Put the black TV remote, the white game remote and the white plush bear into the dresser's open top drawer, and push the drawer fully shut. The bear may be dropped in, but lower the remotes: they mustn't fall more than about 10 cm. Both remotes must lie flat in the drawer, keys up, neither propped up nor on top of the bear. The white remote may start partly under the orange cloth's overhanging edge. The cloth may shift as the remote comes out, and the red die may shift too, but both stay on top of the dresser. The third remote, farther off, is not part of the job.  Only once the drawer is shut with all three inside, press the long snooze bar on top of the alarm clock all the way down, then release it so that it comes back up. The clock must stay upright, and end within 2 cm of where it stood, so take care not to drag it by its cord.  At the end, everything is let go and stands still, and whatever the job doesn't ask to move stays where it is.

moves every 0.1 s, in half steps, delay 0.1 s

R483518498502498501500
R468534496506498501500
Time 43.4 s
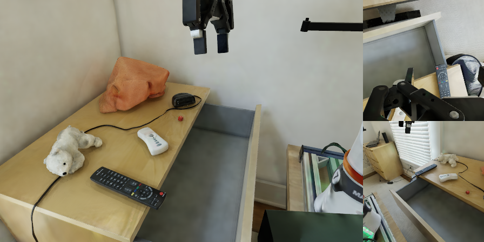C533 R514534355508595469444479420089e616458325

R437568490511496504500
R412594486515492506500
R394614481518492505500
R385626480520492504500
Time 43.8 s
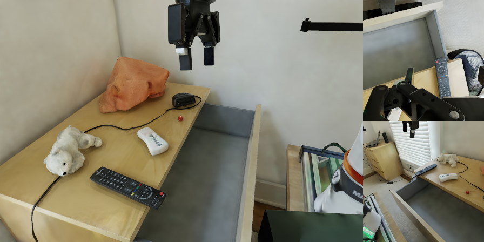C533 R506543354506596474447481417089e611457326

R380630482520492504494
R379632484523492504494
R380632486525492505493
R381632487524492506500
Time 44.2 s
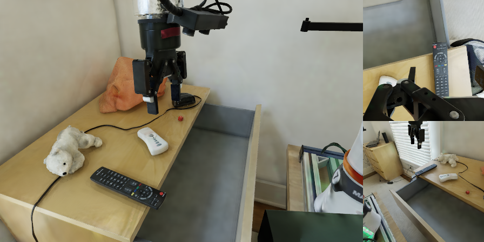C533 R489562351504599484452488413082e596456330

R386630487524492506500
R389628489526492507500
R403622490518494505500
R414618489510498503500
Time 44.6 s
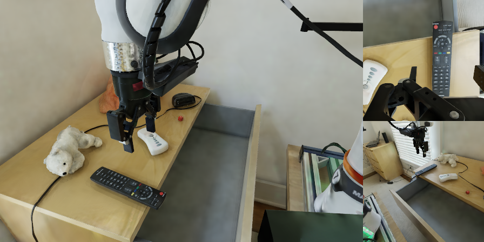C533 R475582349501600497457498410080e578459334

R430614494
R439612499
R453594499
R464576499
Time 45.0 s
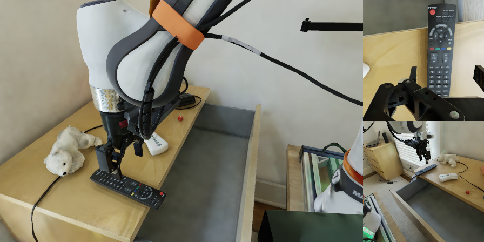C533 R467602347501600499458499409080e562464338

R472544501
R477518501
R480502503
R483494502
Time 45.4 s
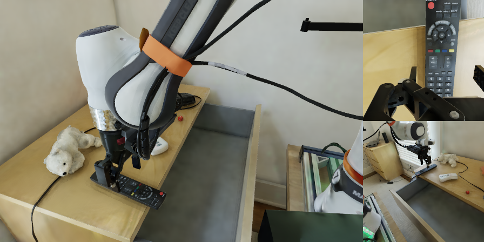C533 R466608347501600498458499409080e556468340

R486494501
R487496502
R490498501
R494500503
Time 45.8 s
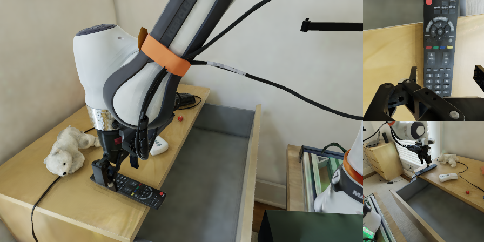C533 R464607347500600499457500410080e556468340

R496500503
hold
hold
hold
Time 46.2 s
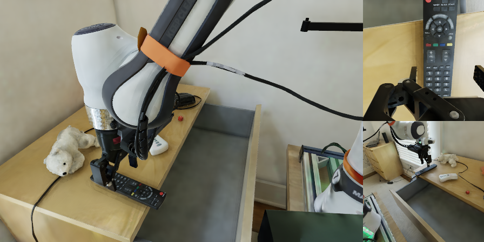C533 R464607347500600500457500410080e555468340

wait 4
R501520503
R503540504
R503554506
R506560506
R505552503
R504542502
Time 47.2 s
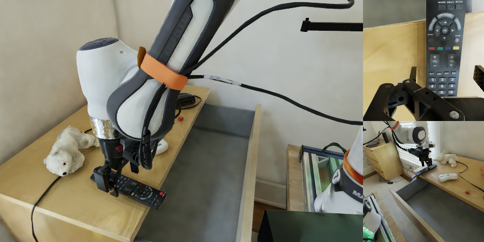C533 R464616348500600500457500410080e551471341

R500524500
R500510500
hold
hold
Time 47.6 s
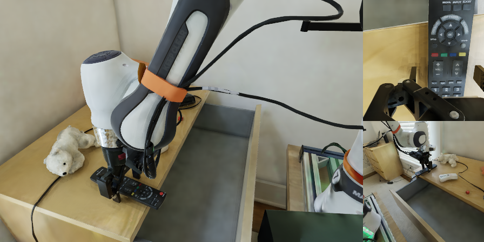C533 R465619348500600500457500410080e549473342

R500498500500500500460
R500498500500500500460
R500498500500500500460
R500498500500500500460
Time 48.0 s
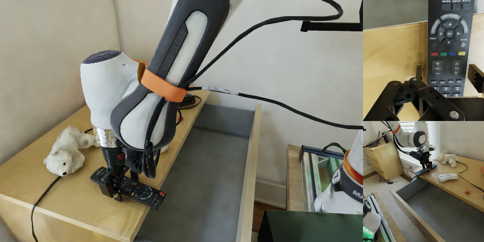C533 R464619348500600500457500410062e549473342

R502498501500500500460
R502498501500500500460
R502498501500500500460
R503498499500500500460
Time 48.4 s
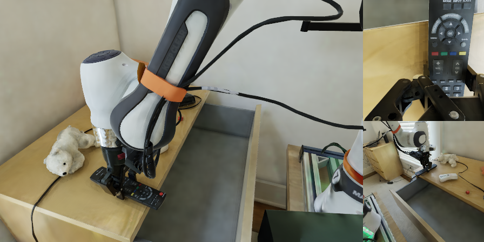C533 R464619348500600500457500410050e549473342

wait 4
R503472499
R503446499
R503428499
R505418498
R509436496
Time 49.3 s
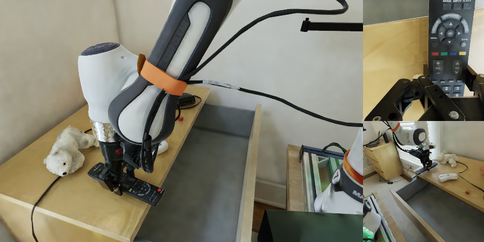C533 R463613349499600501457500410050e551471341

R513458493
R515478490
R516492488
R516494488496500495490
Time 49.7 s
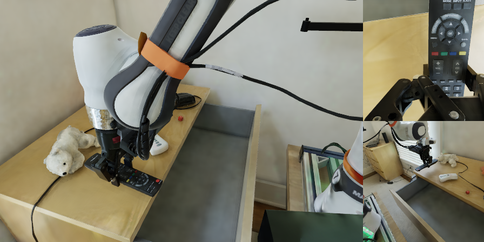C533 R463608350498600502457501410050e555469340

R516494488
R510492490
R508492493
R505494498
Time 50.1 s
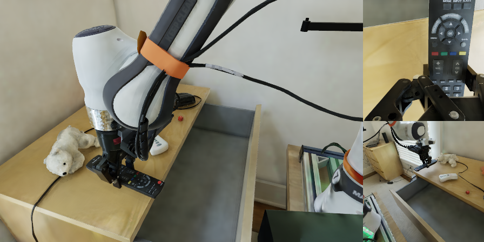C533 R464608348500600500456500410050e555468340

R504496502
R503498504
R500500504
R500502504
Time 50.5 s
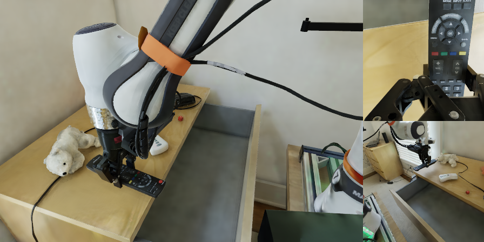C533 R465607348500600500457500410050e556468340

hold
hold
hold
hold
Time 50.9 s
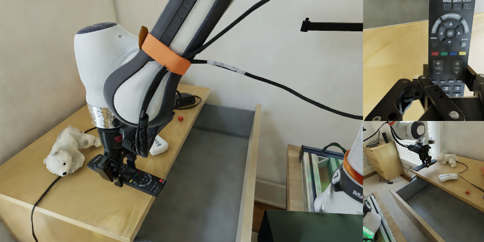C533 R465607348500600500457500410050e556468340

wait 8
R515500501500486500490
R532496504500474500490
R567492507500452500490
R594484511501434503490
R616474513500420504490
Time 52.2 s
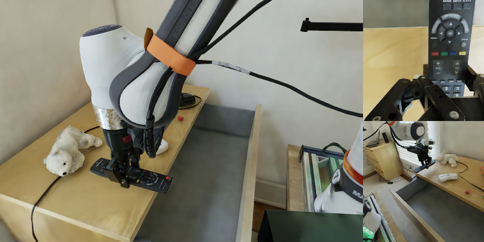C533 R471608349503600499476500403050e559466340

R629468514502414505490
R635468512501410507490
R635470512501408507490
R624482511501408507490
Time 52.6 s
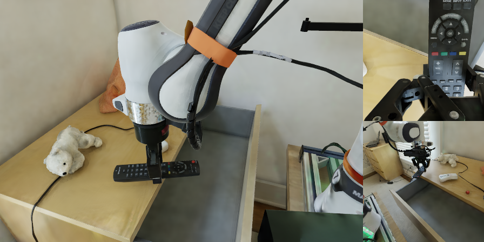C533 R489606351503600498521498402050e570461337

R612492512502408508490
R602520510502418508490
R593544513502428508490
R573592513502454508490
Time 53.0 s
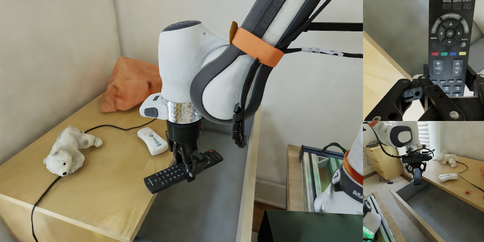C533 R506609352503600499561497420050e577459335

R552632510501474507490
R526666507502488505490
R508692507501492503490
R494706503
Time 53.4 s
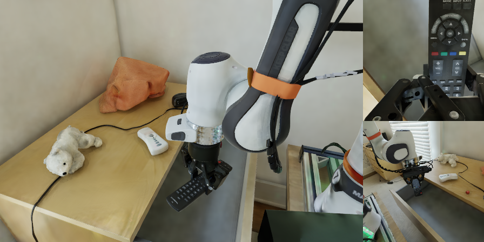C533 R514627353500600500569500428050e565465340

R485714499
R478708499
R476702503
R477668505
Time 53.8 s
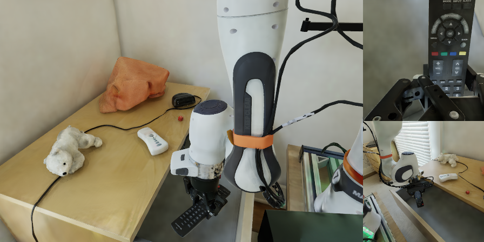C533 R515650353501600499570498428050e541481348

R480634507
R480600507
R480574507
R480546507
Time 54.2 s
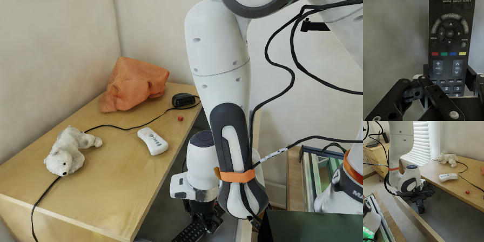C533 R515669353502600498570497428050e527500350

R483526506
R485514506
R488506505
R488504505503502504528
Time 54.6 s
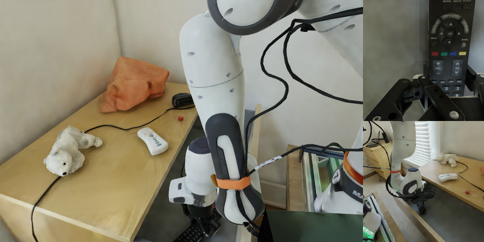C533 R514673353502600498570498428050e525505351

R491504504503502504528
R492504502504500502528
R497506501502500501520
R498506499502500501511
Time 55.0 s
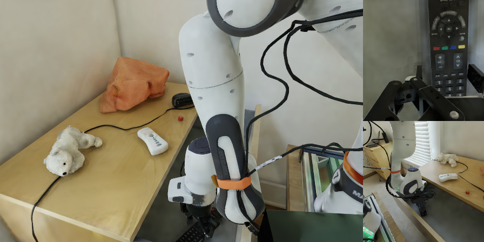C533 R513673354500600500569499428070e525505350

R500504500
hold
hold
hold
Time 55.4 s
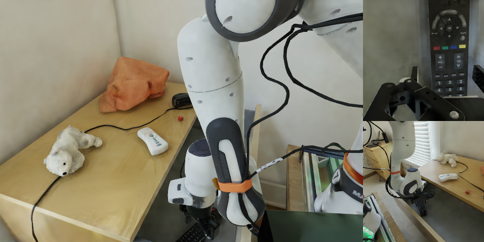C533 R512674353500600500569500428077e524506349

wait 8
R501474498
R501448498
R501396498
R505352498
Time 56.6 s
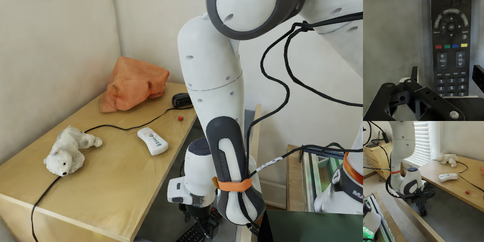C533 R511671354498600501569502428077e527501348

R513314498498508495500
R520290497498514495500
R524278493498540495500
R529276489497562496500
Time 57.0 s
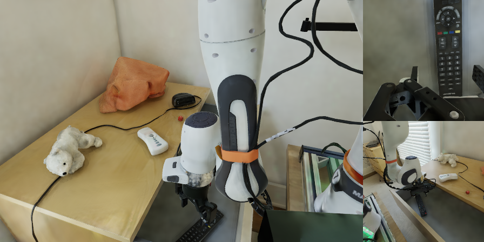C533 R508648355499600501564501423077e542481346

R534280489497580496506
R535284487497588496506
R530294487498590499507
R523304487498592499500
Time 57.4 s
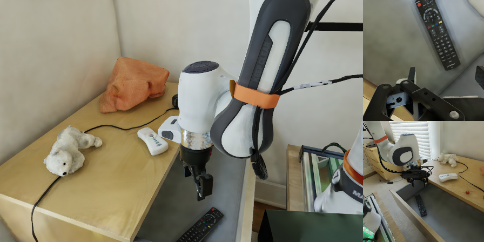C533 R508618355500600501527501404084e571462338

R502326492498592499505
R483348498498594499500
R438380509498592499500
R394404519496590498500
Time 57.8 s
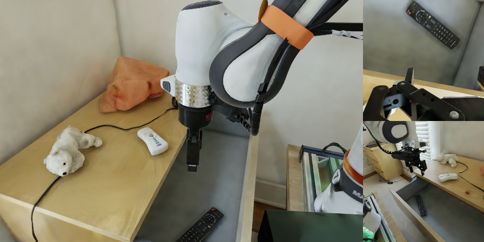C533 R506597357499600502486502401089e591456331

R358442527495582497500
R335476530493574496500
R321506534490570492500
R313526537491566491500
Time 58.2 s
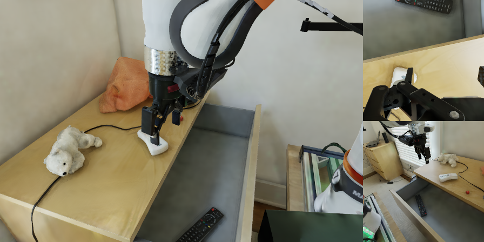C533 R484584363495600503443500418089e584458333

R310532539491564491500
R307530540491564491500
R306526537493564492500
R305522539493564492500
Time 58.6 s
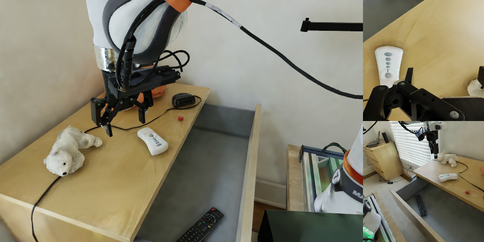C533 R458586370496600502419498442089e562465343

R306520537495564493500
R304520536495564493500
R316524531495564493500
R325528527495562493500
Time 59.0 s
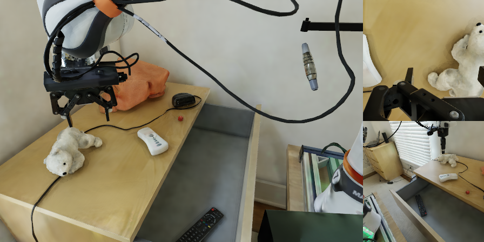C533 R432587378497600501404497472089e544479349

R363538516497542494500
R395544504497524494500
R434536491496510495500
R462522486496504495500
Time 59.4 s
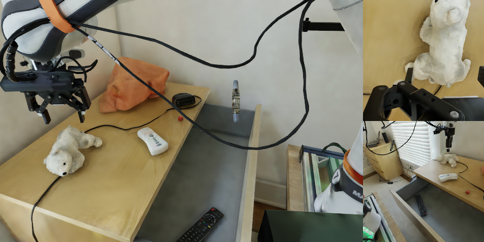C533 R416592382498600502400498490089e531494352

R480508482496502495500
R491500479496500495500
R495498477496500495500
R497500476496500495500
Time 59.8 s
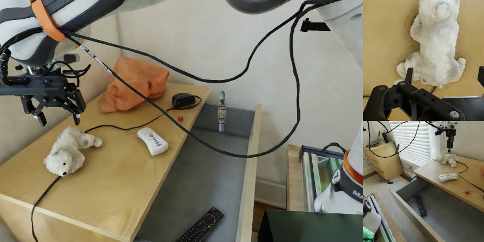C533 R414593383498600502400498491089e528499352

R498502478496500495500
R497504485
R499504493
hold
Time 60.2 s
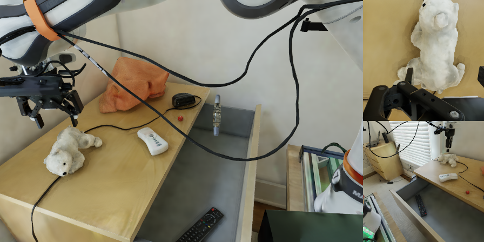C533 R413593380500600501400500491089e527500351

hold
hold
hold
hold
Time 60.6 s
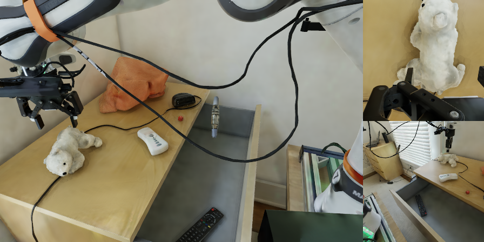C533 R413593380501600500400501491089e527501351

hold
R504520497
R504540497499500502500
R506568494499502502500
R504588493499504502500
R503588495
R500580496
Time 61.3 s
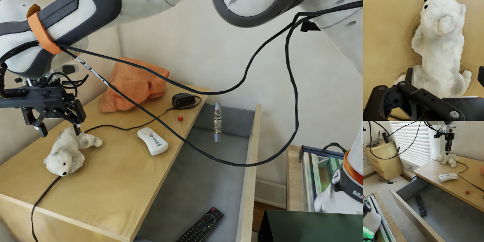C533 R414603379502600499400502492089e526504351

R498560499503504504500
R496544498503504504500
R496524498503504504500
R496512500502502505500
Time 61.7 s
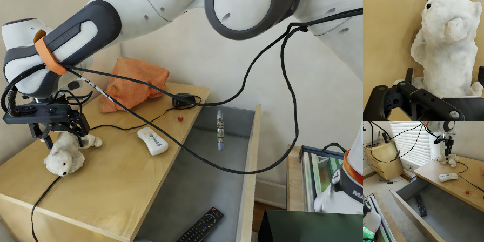C533 R415611379503600499400503493089e524507352

R494506499503502506500
R494504499503502506500
R496504498503502504460
R498506499503502504460
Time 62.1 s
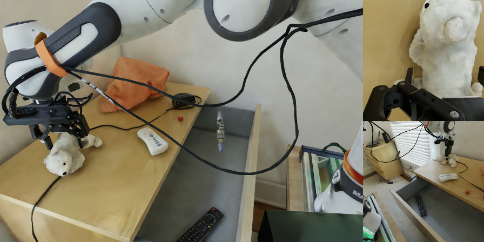C533 R414611379502600499400502493087e524508352

R501504498503502504460
R503502499502502501460
R505498498500500500460
R505496498500500500460
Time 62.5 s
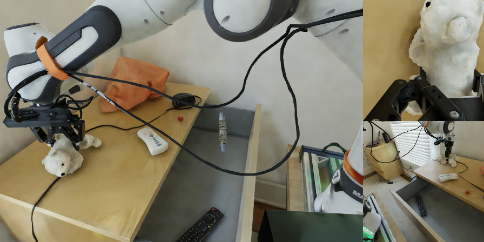C533 R413612379500600500400500494055e524508352

R505496498500500500460
R505496498500500500460
R505496498500500500460
hold
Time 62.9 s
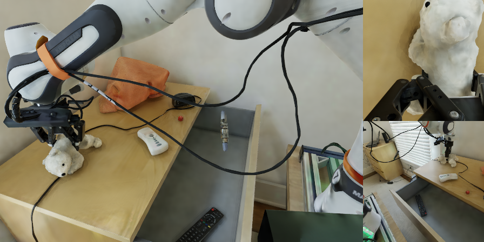C533 R414612379500600500400500494053e524507351

hold
hold
hold
R497474501
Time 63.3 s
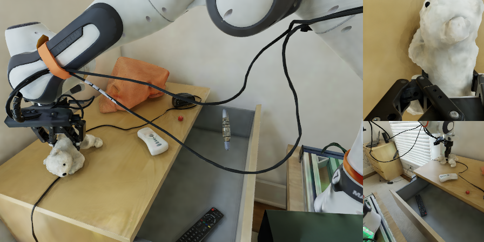C533 R415612379500600500400500494053e525506351

R496446500
R497430501
R503424499
R508446498
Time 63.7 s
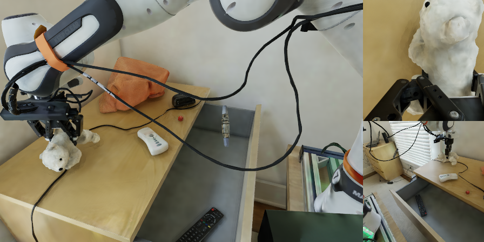C533 R413606379498600501400498494053e526504351

R511470497498500495490
R511492497498500495490
R510502499498500495490
R508504498498500495490
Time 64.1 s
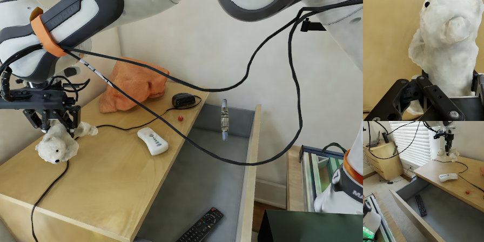C533 R413600379498600501400498494053e527501351

R506502497
hold
hold
R497498501
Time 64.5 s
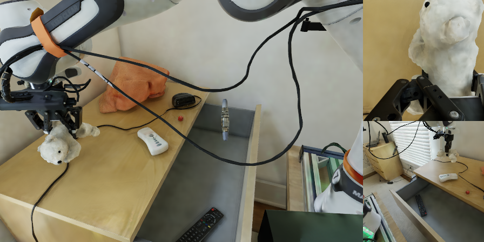C533 R415601379500600500400500494053e527501351

R495496502
R494498503
R495498502
R495502502
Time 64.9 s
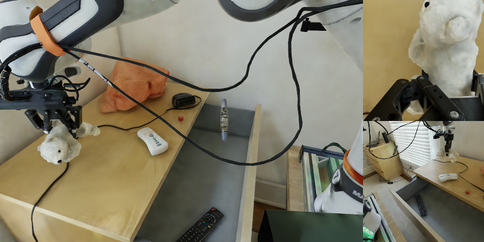C533 R415600379500600500400500494053e527501351

R496504500
R497506501
R497506501
R497504501
R496502503
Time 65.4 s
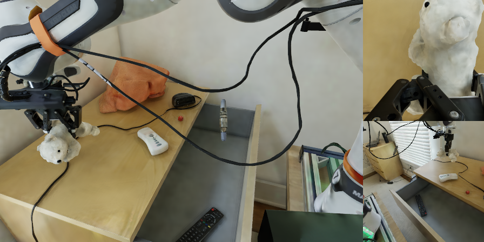C533 R414601379500600500400500494053e527501351

hold
hold
hold
hold
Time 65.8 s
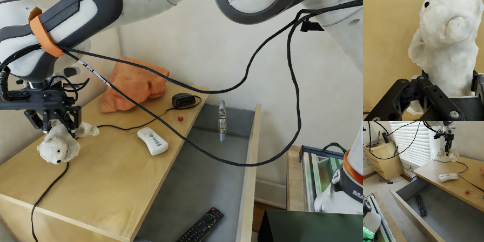C533 R414601379500600500400500494053e527502351

hold
R516482509
R532464517
R574456540500504500490
R615452561498508499490
R655462576498510499490
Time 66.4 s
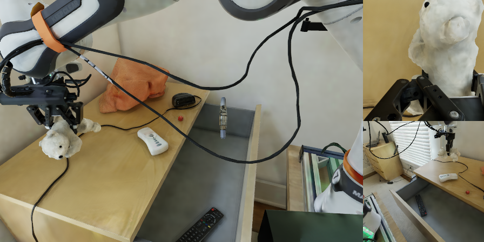C533 R416598383500600501400500496053e528499351

R678472584497510501490
R690484582498510504490
R694490575498512504490
R695492568498512504490
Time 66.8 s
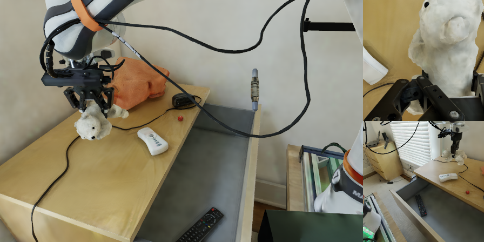C533 R437595399502600501400502504053e539486354

R691492564498510504490
R687492562500510504490
R685492563502510505490
R682492563502510505490
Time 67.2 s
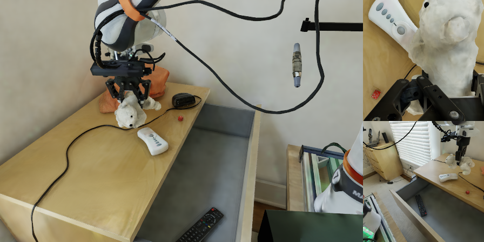C533 R462595414503600500401503513053e550476356

R678492562501510507490
R676492562501510507490
R673492563501510507490
R670492564502510505490
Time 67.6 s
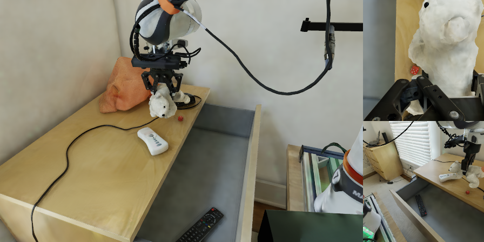C533 R487595428503600499402503521053e561469357

R667494562502510505490
R662494562502508505490
R660496563503508506490
R658502566503510506490
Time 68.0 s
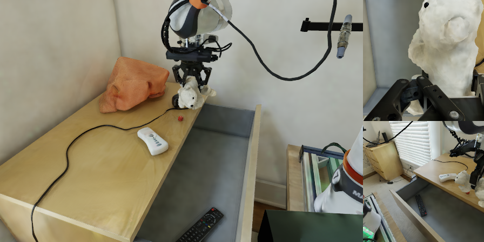C533 R512594442503600499404503529053e568466359

R656508565503510506490
R643542560503510506490
R629574555503508504490
R592624537
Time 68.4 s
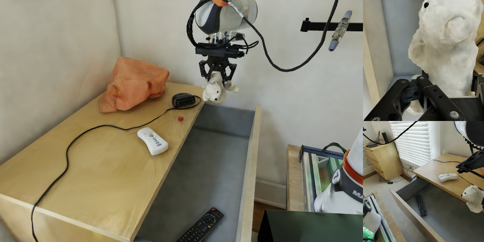C533 R536596455501600499407501537053e573466363

R560664524
R527690508
R508702498503494499490
R497702496504494502490
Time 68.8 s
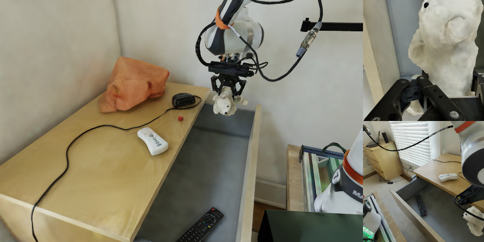C533 R546616459501600498408501540053e568474374

R495696502504494502490
R494682506504494502490
R495668509503496504490
R494636511503496504490
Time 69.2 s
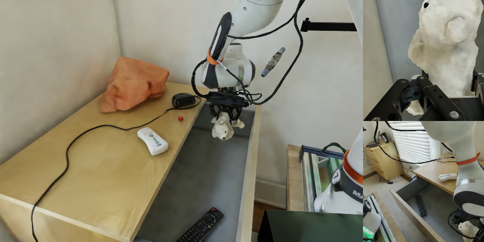C533 R546645457502600499408502539053e560490386

R492606510504496505490
R491576509504496505490
R490556506503496506490
R489532503503496506490
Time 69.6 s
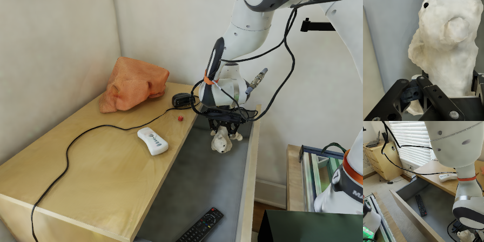C533 R547662458503600499408503539053e557503394

R490516501503496506490
R491506500503496506490
R492500498502496505490
R493500496502496505528
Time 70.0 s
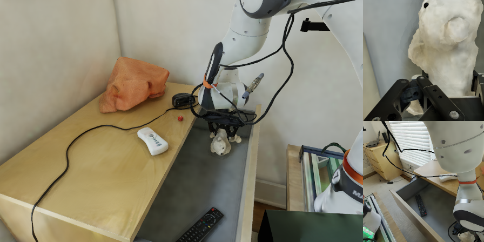C533 R546664459502600499408502539053e557506396

R496500495503496504528
R498498495501498503528
R502498492500500500521
R503498490500500500512
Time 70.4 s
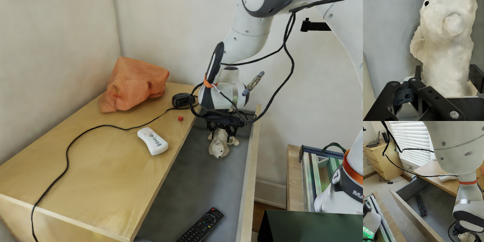C533 R545664460500600500407500538073e559506396

R503498490
R502498492
R503496495
R501494498
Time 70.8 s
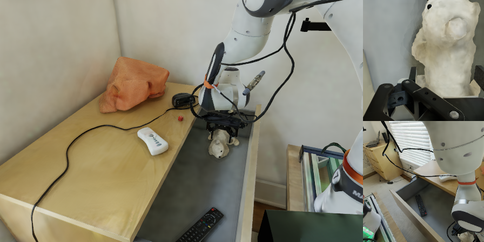C533 R546665459500600500407500538081e559506397

R500494500
R500494500
R500494500
R501496498
hold
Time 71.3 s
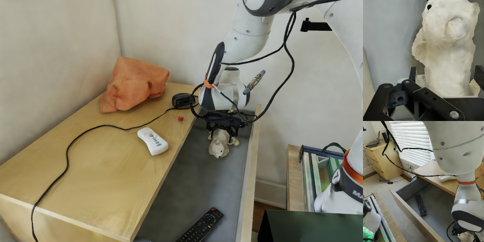C533 R545664459500600500407500538081e559505396

hold
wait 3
R500476500
R500450500
R500400500
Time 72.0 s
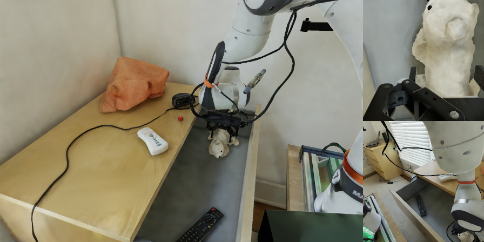C533 R545663459499600501407499538081e560502395

R502360496
R504326493499486497500
R503306486502472496500
R504300480505462496500
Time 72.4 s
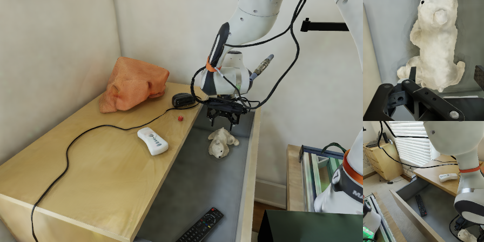C533 R545646462498600502407498535081e562492389

R507302474506456497500
R499308461508452498507
R490314451509448496507
R463340422509448496505
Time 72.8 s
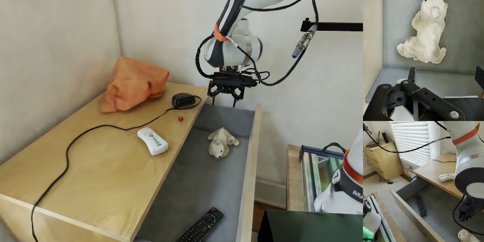C533 R544617461497600507401496514086e569474374

R437362399509450496500
R412410374508456498500
R399446360506460497500
R392478356506468497500
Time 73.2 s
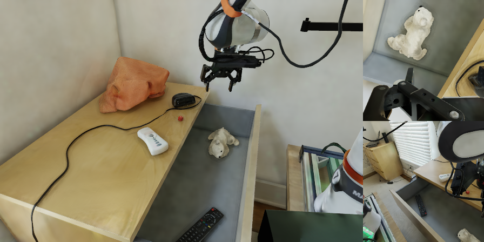C533 R533597448495599511401496488088e578463358

R386494359508472498500
R382500366510474499500
R382502371509476500500
R380502374511476501500
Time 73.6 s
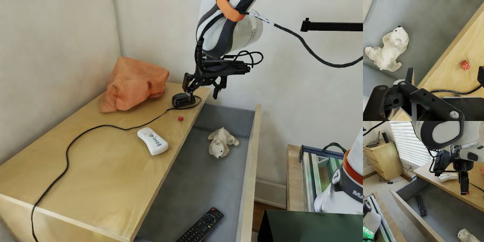C533 R516596425494599512404497471088e580460349

R378500378511476501500
R376500377511476501500
R374500376511476501500
R379512388511478501500
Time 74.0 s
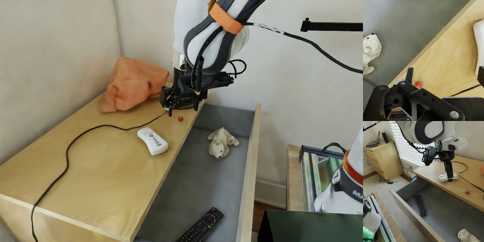C533 R498597404492599514410499457088e577459345

R382526403510478503500
R406542444508486502500
R427556478506494501500
R450548504
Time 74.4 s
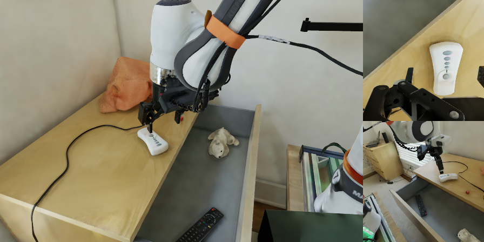C533 R485599388489598516416500446088e573460343

R461534513
R467520514
R470508513
R473506512
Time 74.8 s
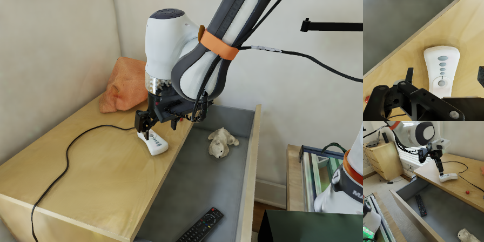C533 R483603388490598516416500446088e568462345

R473506512
R478506511
R484508507
R491506504
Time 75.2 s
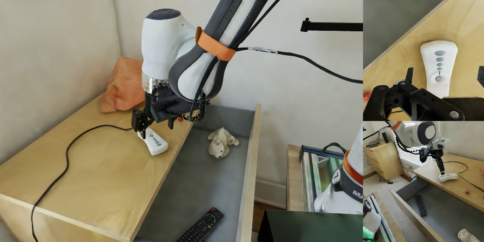C533 R480603389489598518415500447088e567463345

R497502501
hold
R503496499
R503496499
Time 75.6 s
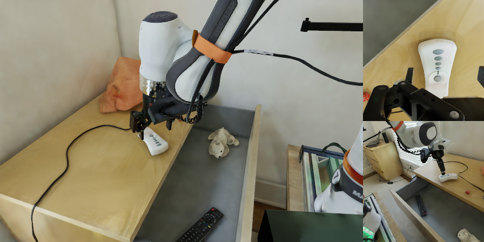C533 R479604389489598518415500447088e565464346

R503496499
R504496497
R504496497
R504496497
R504496497
R504496497
R504496497
R504498497
R505498498
R505500498
R505500498
R505500498
hold
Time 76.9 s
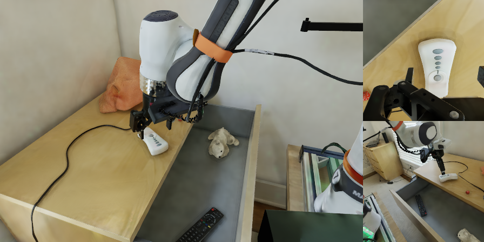C533 R479604389489598518415500447088e566463346

hold
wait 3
R498524508500498500500
R497548514500496500500
R495566518500494500500
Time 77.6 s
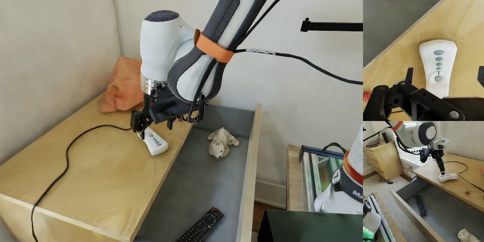C533 R480604389489598518415500447088e566464346

R491582520498492499500
R488578518497494501500
R483568518
R480546519
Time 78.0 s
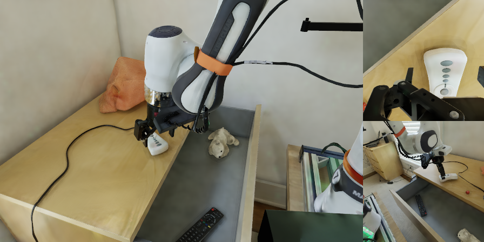C533 R481613390489598517416500445088e561466348

R480528519
R479516518
R481512517
R482512515502496501460
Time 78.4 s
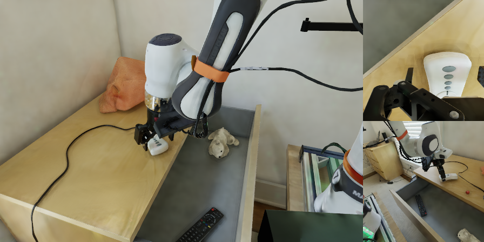C533 R480616391489598517416500445088e558469350

R485514515502496501460
R489514512500496500460
R491512509500498500460
R495506504500500500460
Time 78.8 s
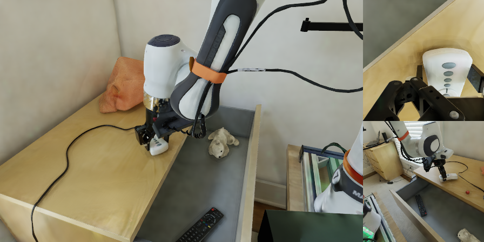C533 R479617392488598517417500444060e557469351

R498498499500500500460
R499498497500500500460
R499498497500500500460
hold
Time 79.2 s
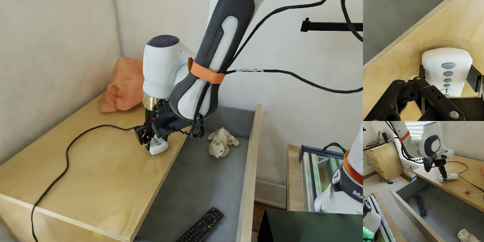C533 R479617392488598517417500444059e556470351

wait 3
R503480495
R505464491
R506438489
R509414487
R515412485
R519418486
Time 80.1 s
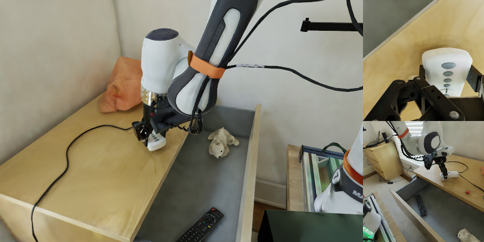C533 R477612393487597518418500443059e559468350

R522444485
R528466483
R528482483496502495490
R526490482496502495490
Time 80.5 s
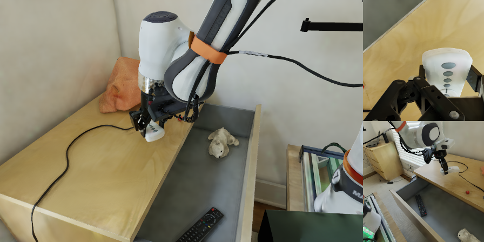C533 R477604393486597519418500443059e564465347

R522490485496502495490
R522488485
R518486487
R514488492
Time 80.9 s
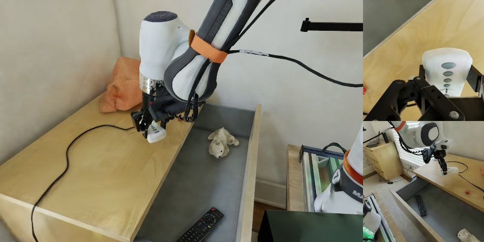C533 R479604391488598517418500443059e565464347

R509492496
R504496497
hold
R497504501
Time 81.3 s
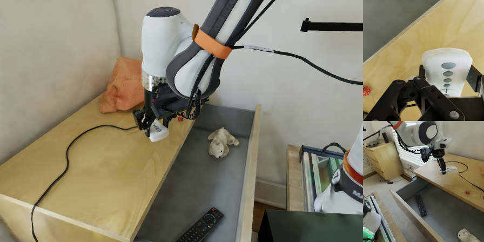C533 R480603391489598517418500443059e567463346

R496504503
R496504503
R496504503
R496504503
R496504503
R496504503
R496504503
R496504503
R496502503
R495502502
R495500502
R494500503
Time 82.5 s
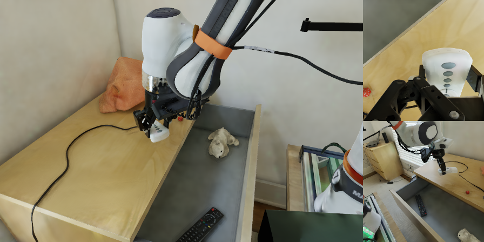C533 R480603391489598517418501443059e567463346

R495500502
R496500503
hold
hold
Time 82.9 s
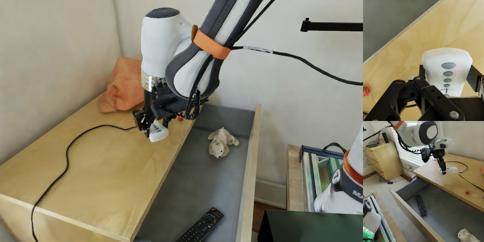C533 R480603391489598517418501443059e567463346

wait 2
R523498504499514502490
R545496509499526502490
R587492516500550500490
R625486521502568501490
R655478521502582501490
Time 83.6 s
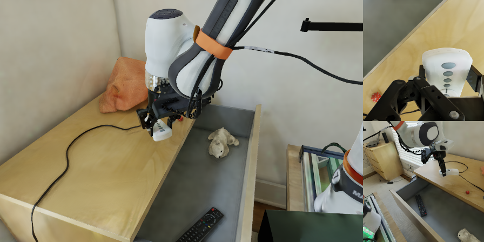C533 R484604394491598517411500455059e568463346

R673472517503590499490
R670480514503594499490
R663490510503594499490
R645522507504584502490
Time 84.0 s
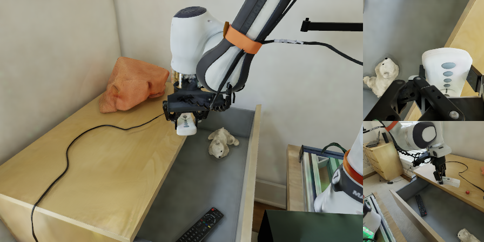C533 R506604399500598519400501498059e577460344

R631552506504572500490
R600602500502548501490
R567642498503528504490
R536676492501514503490
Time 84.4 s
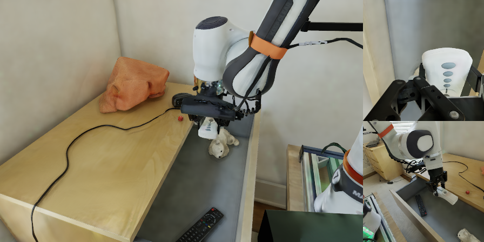C533 R523611402507598520405501530059e578460347

R519698490499508502490
R504708493498506499490
R494710499
R489702503
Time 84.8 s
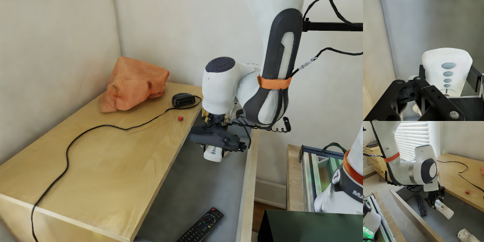C533 R528636400506598519406499534059e557473358

R491694504
R493660505
R496626507
R496590507
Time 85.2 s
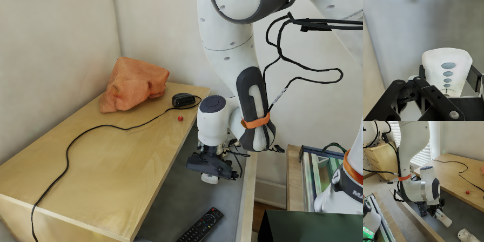C533 R527662400508598519406501534059e530499357

R496562507
R497532505
R497514501
hold
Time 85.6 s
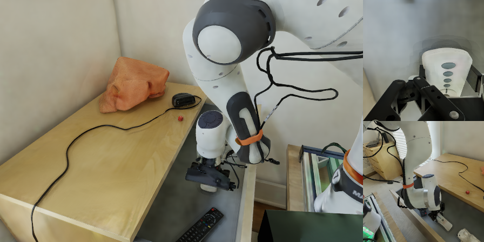C533 R527672401508598520406502533059e524512356

R498496495
R499494493501504503528
R501494494501504503528
R504494493499504502528e498496495
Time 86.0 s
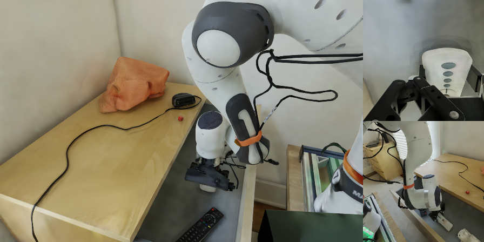C533 R526673401508598520406501533063e523513356

R507496492499502502520e501496498
R509498491498502499512
R507498495
R503498495
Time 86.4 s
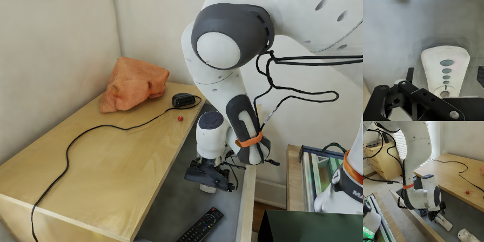C533 R527672401507598520407500536087e523513355

R500498496
R497498496
R497496496
R498496499
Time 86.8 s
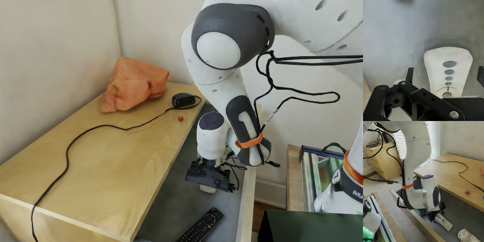C533 R527673400507598520406500535088e523513355

R499494502
R503496504
R503496504
hold
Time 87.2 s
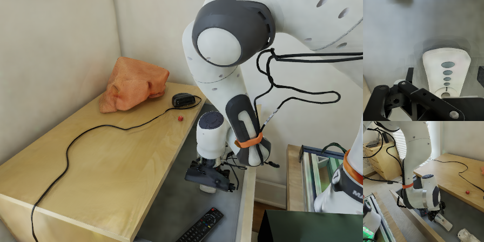C533 R527672400507598519406500535088e524512355

hold
hold
hold
hold
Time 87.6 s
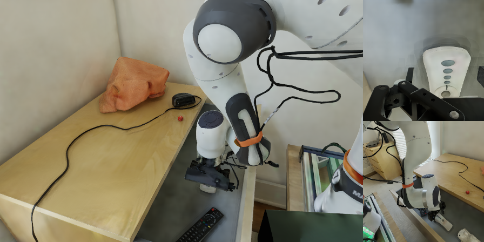C533 R527672401508598519406500535088e525510356

hold
R500476500
R500452500
R500404500
R502362501
R504328502497486501492
R504308500495474502492
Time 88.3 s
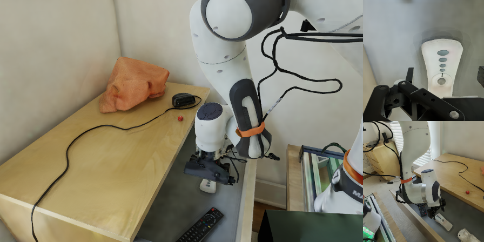C533 R526662401509598520406501534086e531499357

R506306497491452500479
R507308495489434499485e728324504
R522324498489420499473e714356472
R536340497490414497483e685386433
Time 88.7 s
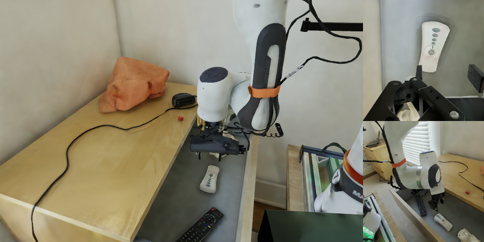C533 R525637402505598517401503511065e556475361

R563370498489408496473e654412416
R585390503488402493480e628430399
R621418516488394493479e608446407
R652438527485388494489e594458417
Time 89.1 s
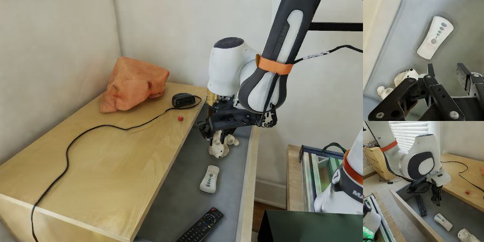C533 R532620403501599513404505473037e576462354

R683456537485380494479e587468434
R709468544484372496488e583476450
R727482552484366496479e576482469
R743490556481358497488e571488487
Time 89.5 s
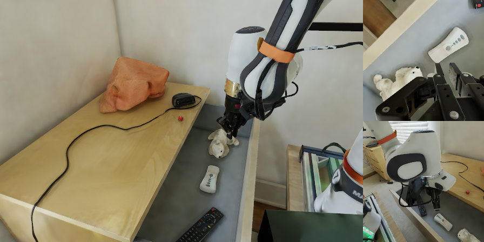C533 R545617405501600508417506445016e583459349

R731518554483368498485e541500525
R715546550484376500493e510514560
R678582541487400502495e468538608
R644618536490420501500e446562653
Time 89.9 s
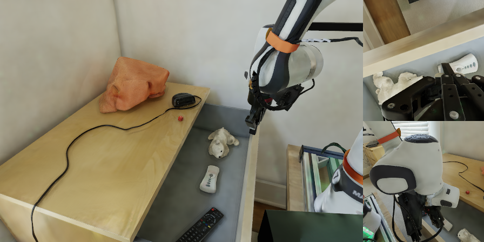C533 R563617409501600503442503419000e588458350

R615630531496440500500e440574672
R587638532499456497500e444586686
R565622531503468495500e451580667
R541598529501480494500e465570638
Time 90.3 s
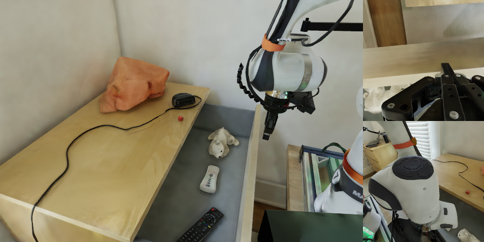C533 R576625410497600499464498407000e585461358

R519568528501492494500
R504538534505498496500
R499520536506502497500
R501510532508502498500
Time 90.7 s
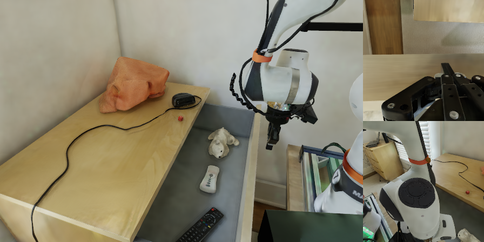C533 R579634410499600496471496404000e582467371

R503508531508504498500
R503510524505504498500
R503510515
R504510509
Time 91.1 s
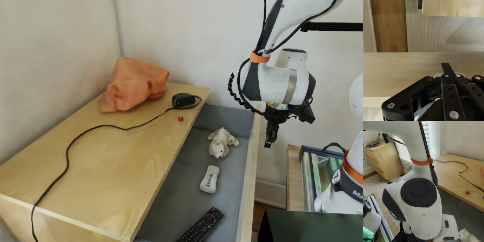C533 R579635413499600499470499405000e581468372

R503506504
hold
hold
R499496497
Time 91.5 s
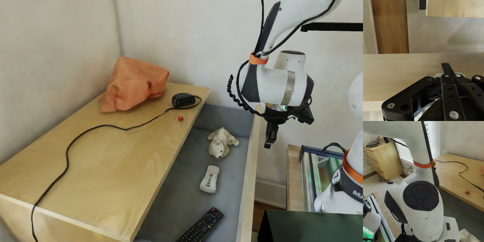C533 R580636414500600499469499405000e581470374

R499494497
R501494498
R501494498
R501494498
R501494498
R501494498
R501496498
R501496498
R502496496
R500498496
R501498494
R500500496
hold
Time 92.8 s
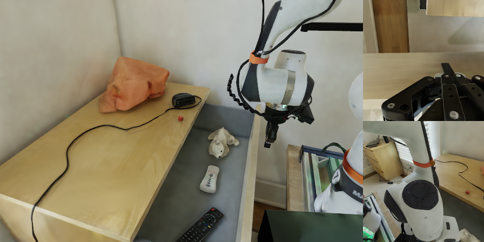C533 R580635414500600500469500405000e581469374

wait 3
R478500506
R459500512
R436500522502500501500
R417502527504502502500
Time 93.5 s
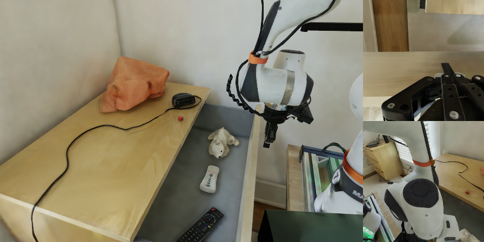C533 R577635414500600500470500404000e580469373

R396502536510502508500
R500500500500500500500
R500500500
R508500498
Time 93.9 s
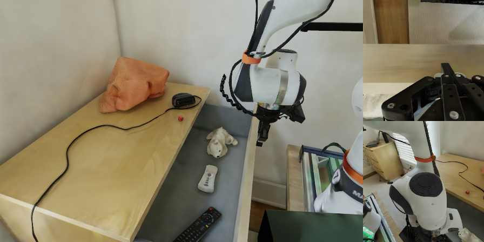C533 R573635415499600502471501404000e578469372

R505500498
hold
hold
hold
hold
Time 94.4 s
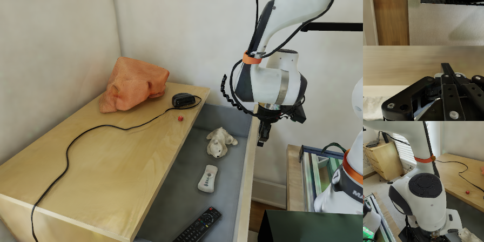C533 R573635415499600502470501405000e578469372

hold
hold
hold
hold
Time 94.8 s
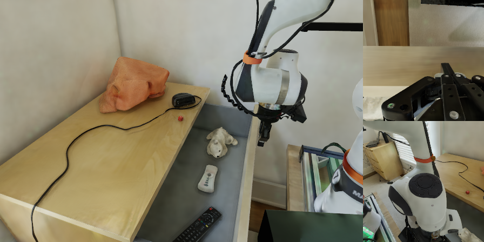C533 R573635415499600501471501404000e578469372

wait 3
R494504503
R486504504
R480506507
R476508510
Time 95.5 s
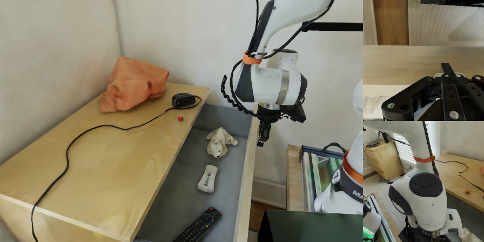C533 R573635414500600501472501404000e578469372

R466510516
R457512520
R440512526501502503500
R423514533503502504500
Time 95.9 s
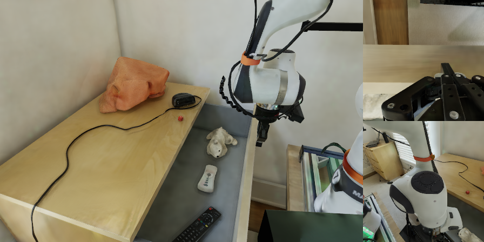C533 R571635414500600501471501404000e576469371

R398514540509500509500
R378514547513500514500
R366514552518502517500
R358514554521504520500
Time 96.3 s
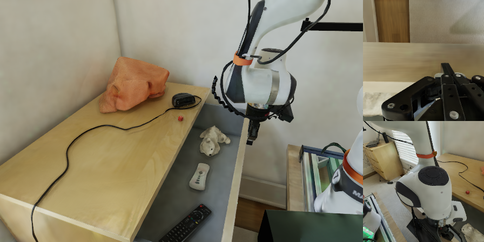C533 R562634417497600504472503404000e574470372

R357514556522504521500
R359516557521506523500
R362516556521506523500
R362516556521508523500
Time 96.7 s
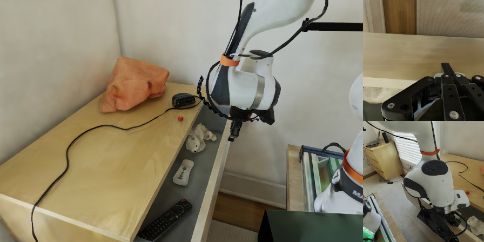C533 R545634423489598514473511404000e574474378

R361516558521508523500
R358516559522506526500
R367514555521506525500
R378514552517506523500e480568557
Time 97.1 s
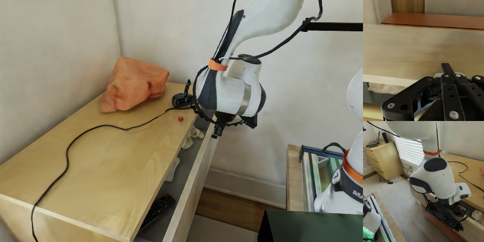C533 R528635428480595525471519406000e573480385

R401514544511508517500e474554538
R421512536507506513500
R434512532505506507500
R441512529505506507500
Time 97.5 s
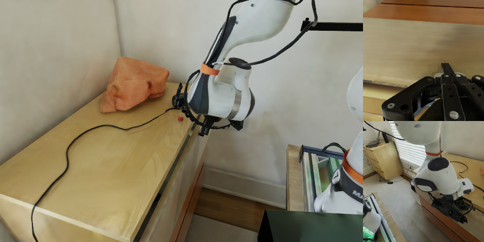C533 R518635432475593528470520407000e571485388

R443512528504506505500
R444512526503506504500e459524500
R453512524503508504500
R462510520500508504500
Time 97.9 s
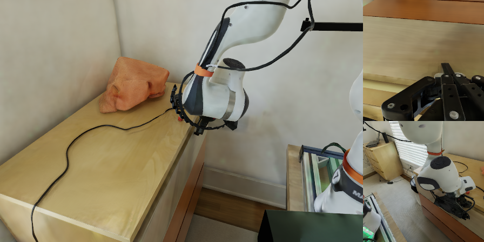C533 R513635433475592530470522407000e567486387

R468510517500506504500
R475510516500506504500
R478510515500506504500
R478510515500506504500
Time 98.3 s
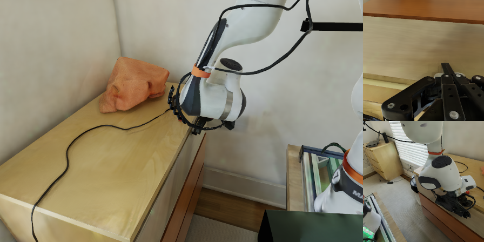C533 R512635434475592530469522407000e566486387

R476510514500506504500
R477508513
R475506512
R476502510
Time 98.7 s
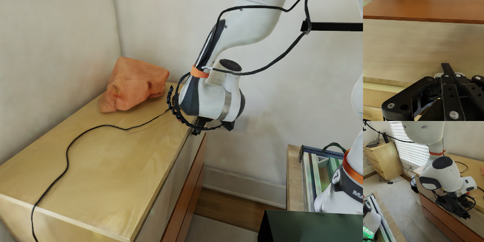C533 R513636434475592530467521408000e566487387

R475500509
R475498509
R475498509
R497496501
R519492494
R544486486
R573482476
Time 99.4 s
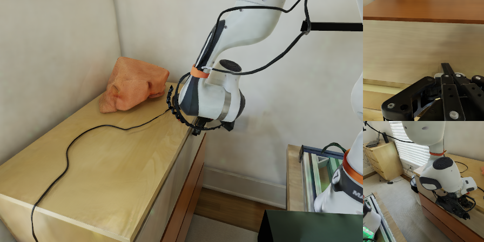C533 R513636435474592530466520408000e568487388

R584454468499508502500
R586430463494516499500e551416437
R564378467489530499500e522372357
R550362468487532495500
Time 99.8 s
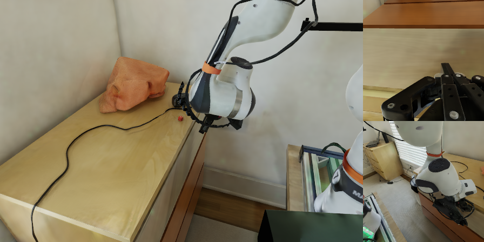C533 R521631435475592530459518410000e572481384

R534358466489530496500
R524380470492526498500
R516406470491524500500
R526432473489524499500
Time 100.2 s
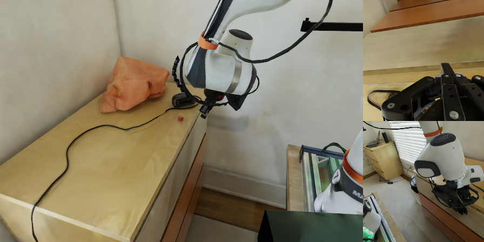C533 R520614435479593529449515415000e569469365

R536460476490520497500
R531454485488524498500
R530446487486530497500
R503444524480542498500
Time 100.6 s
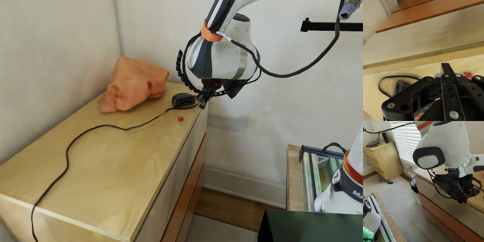C533 R519605437481594529441512420000e568464353

R475446557475552500500e502500501
R449468597475554500500e450530529
R436492629477552496500
R438522637480548491500
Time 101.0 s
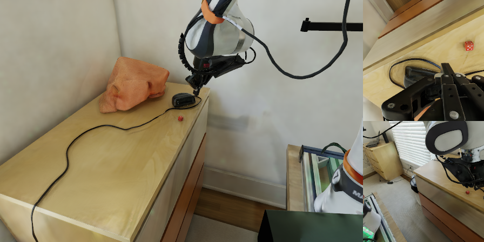C533 R511594445484596522424502435000e569464352

R437550635480546491500
R455572603485534490500
R475584575489522492500
R499574543492514493500
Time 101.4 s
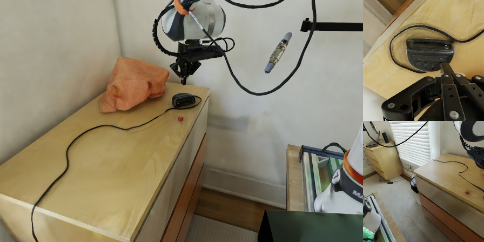C533 R500594462489598518413499451000e555473358

R514556524493510496500
R522536510493508496500
R525524505494506499500
R527520501494506499500
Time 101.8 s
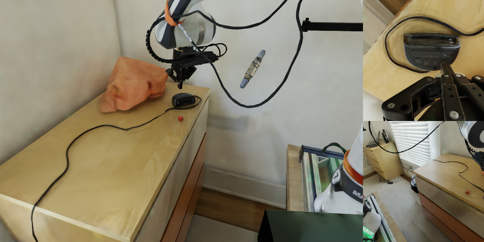C533 R497599466492598518411501454000e549479362

R529520498494504499500
R526520498494504499500
R518516496
R509510496
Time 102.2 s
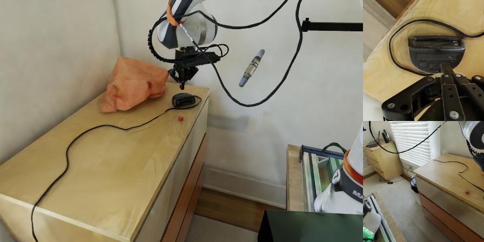C533 R500601466492598516410500456000e550479363

R503504495
R498502495
R500500496
hold
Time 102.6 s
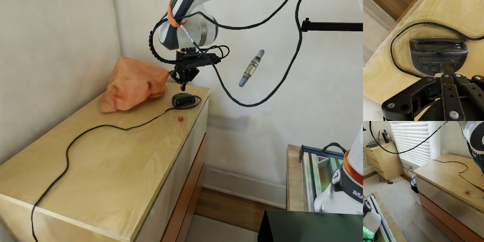C533 R500602466493599515410500456000e550480364

hold
hold
hold
hold
hold
R500496500
R500496500
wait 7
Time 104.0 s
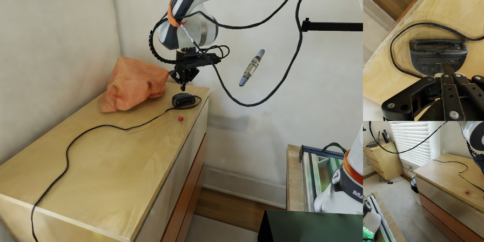C533 R500602466493599515410500456000e550479364

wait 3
R500510504
R501520507500502500500
R501530507
R500538509
R499536511
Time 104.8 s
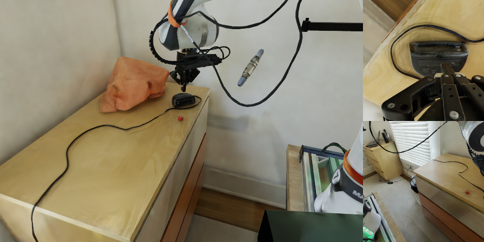C533 R501603465492599515410500456000e550480364

R496536511
R494534511
R492532510
R492532510
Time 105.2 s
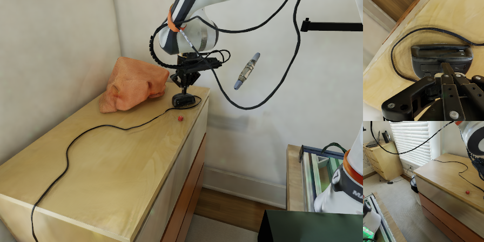C533 R502606465493599515410500456000e548481364

R493532512
R493534512
R495528513
R495524513
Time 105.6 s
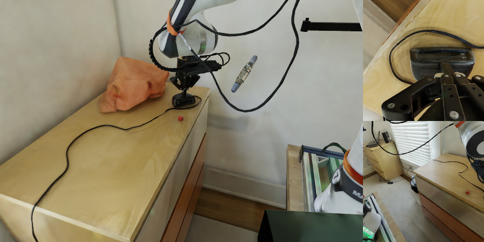C533 R502608465493599515410500456000e547482365

R493518512
R493518512
R493518512
R494518511
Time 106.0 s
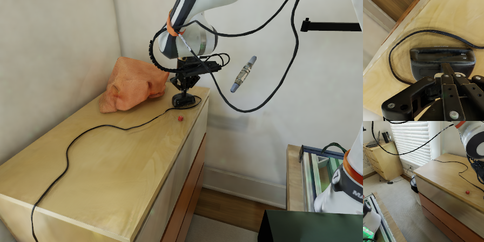C533 R501609465493599515410500456000e547482365

R497518510
R498518508
R499518506
R500518504
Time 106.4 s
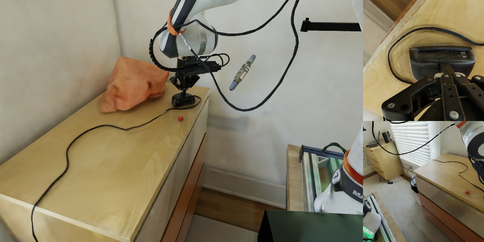C533 R501609466491598515410499456000e548482366

R500518504
R501518503
R501496503
R501472503
R509432484499500497534
R517392468499500497534
R529364443499500497540
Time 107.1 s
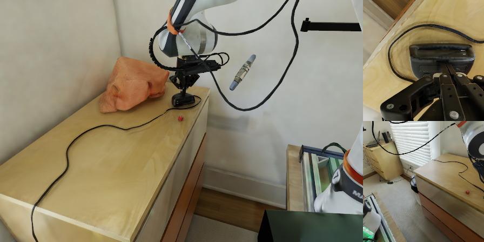C533 R501607467491598516410499456008e549481365

R538352418496502498540
R540376410494504499540
R539404412491506500540
R534442430491506500540
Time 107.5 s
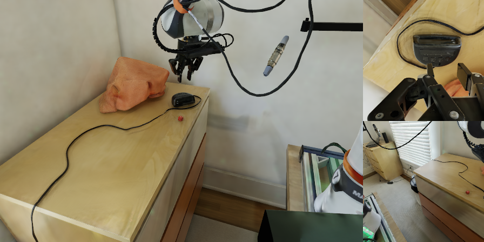C533 R502589463492598518411501454044e556473359

R531470448492506498540
R526486462495504497531
R522490469496504495523
R520490472496504495514
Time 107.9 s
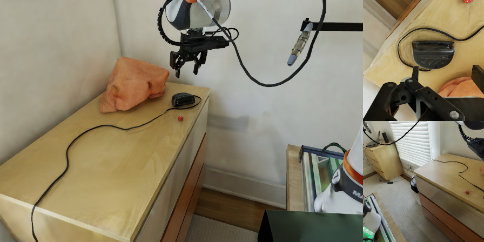C533 R504585459491598517411499454080e561468355

R516486475496506498505
R513486475496504498500
R510488482
R507490488
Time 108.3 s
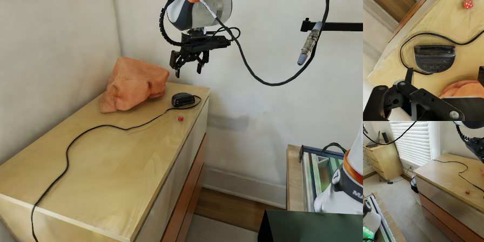C533 R506584457493598516410501456089e562467354

R503496495
hold
R498504504
R497504505
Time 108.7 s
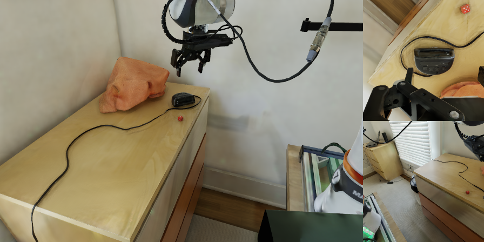C533 R506583455493599515410500456089e564466353

R497504505
R497502505
R497502505
R497502505
R497502505
R497502505
R497502505
R497502505
R497500505
R497500505
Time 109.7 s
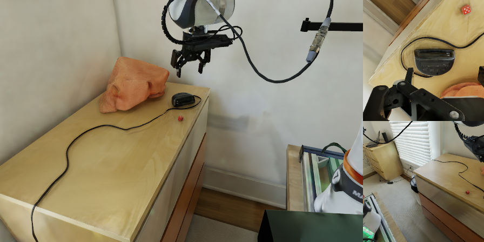C533 R507584455493599515410500456089e564466353

R497500505
hold
hold
hold
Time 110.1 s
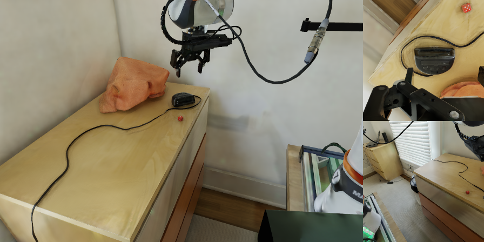C533 R506584456493599515410501456089e564466354

hold
hold
hold
hold
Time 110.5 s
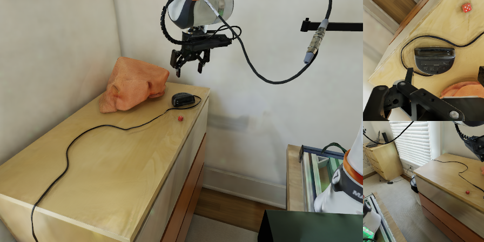C533 R506584456493599516410501456089e563467354

hold
hold
hold
hold
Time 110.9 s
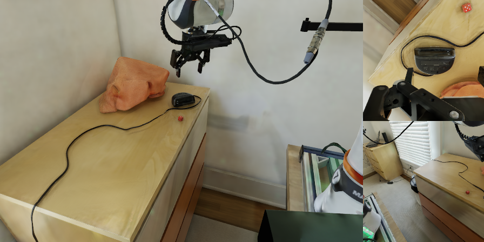C533 R506584456493599516410501456089e563467354

hold
hold
hold
hold
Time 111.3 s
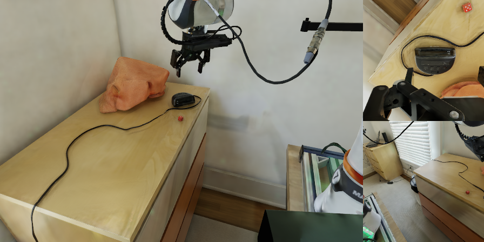C533 R506584456493599516410501456089e563467354

done
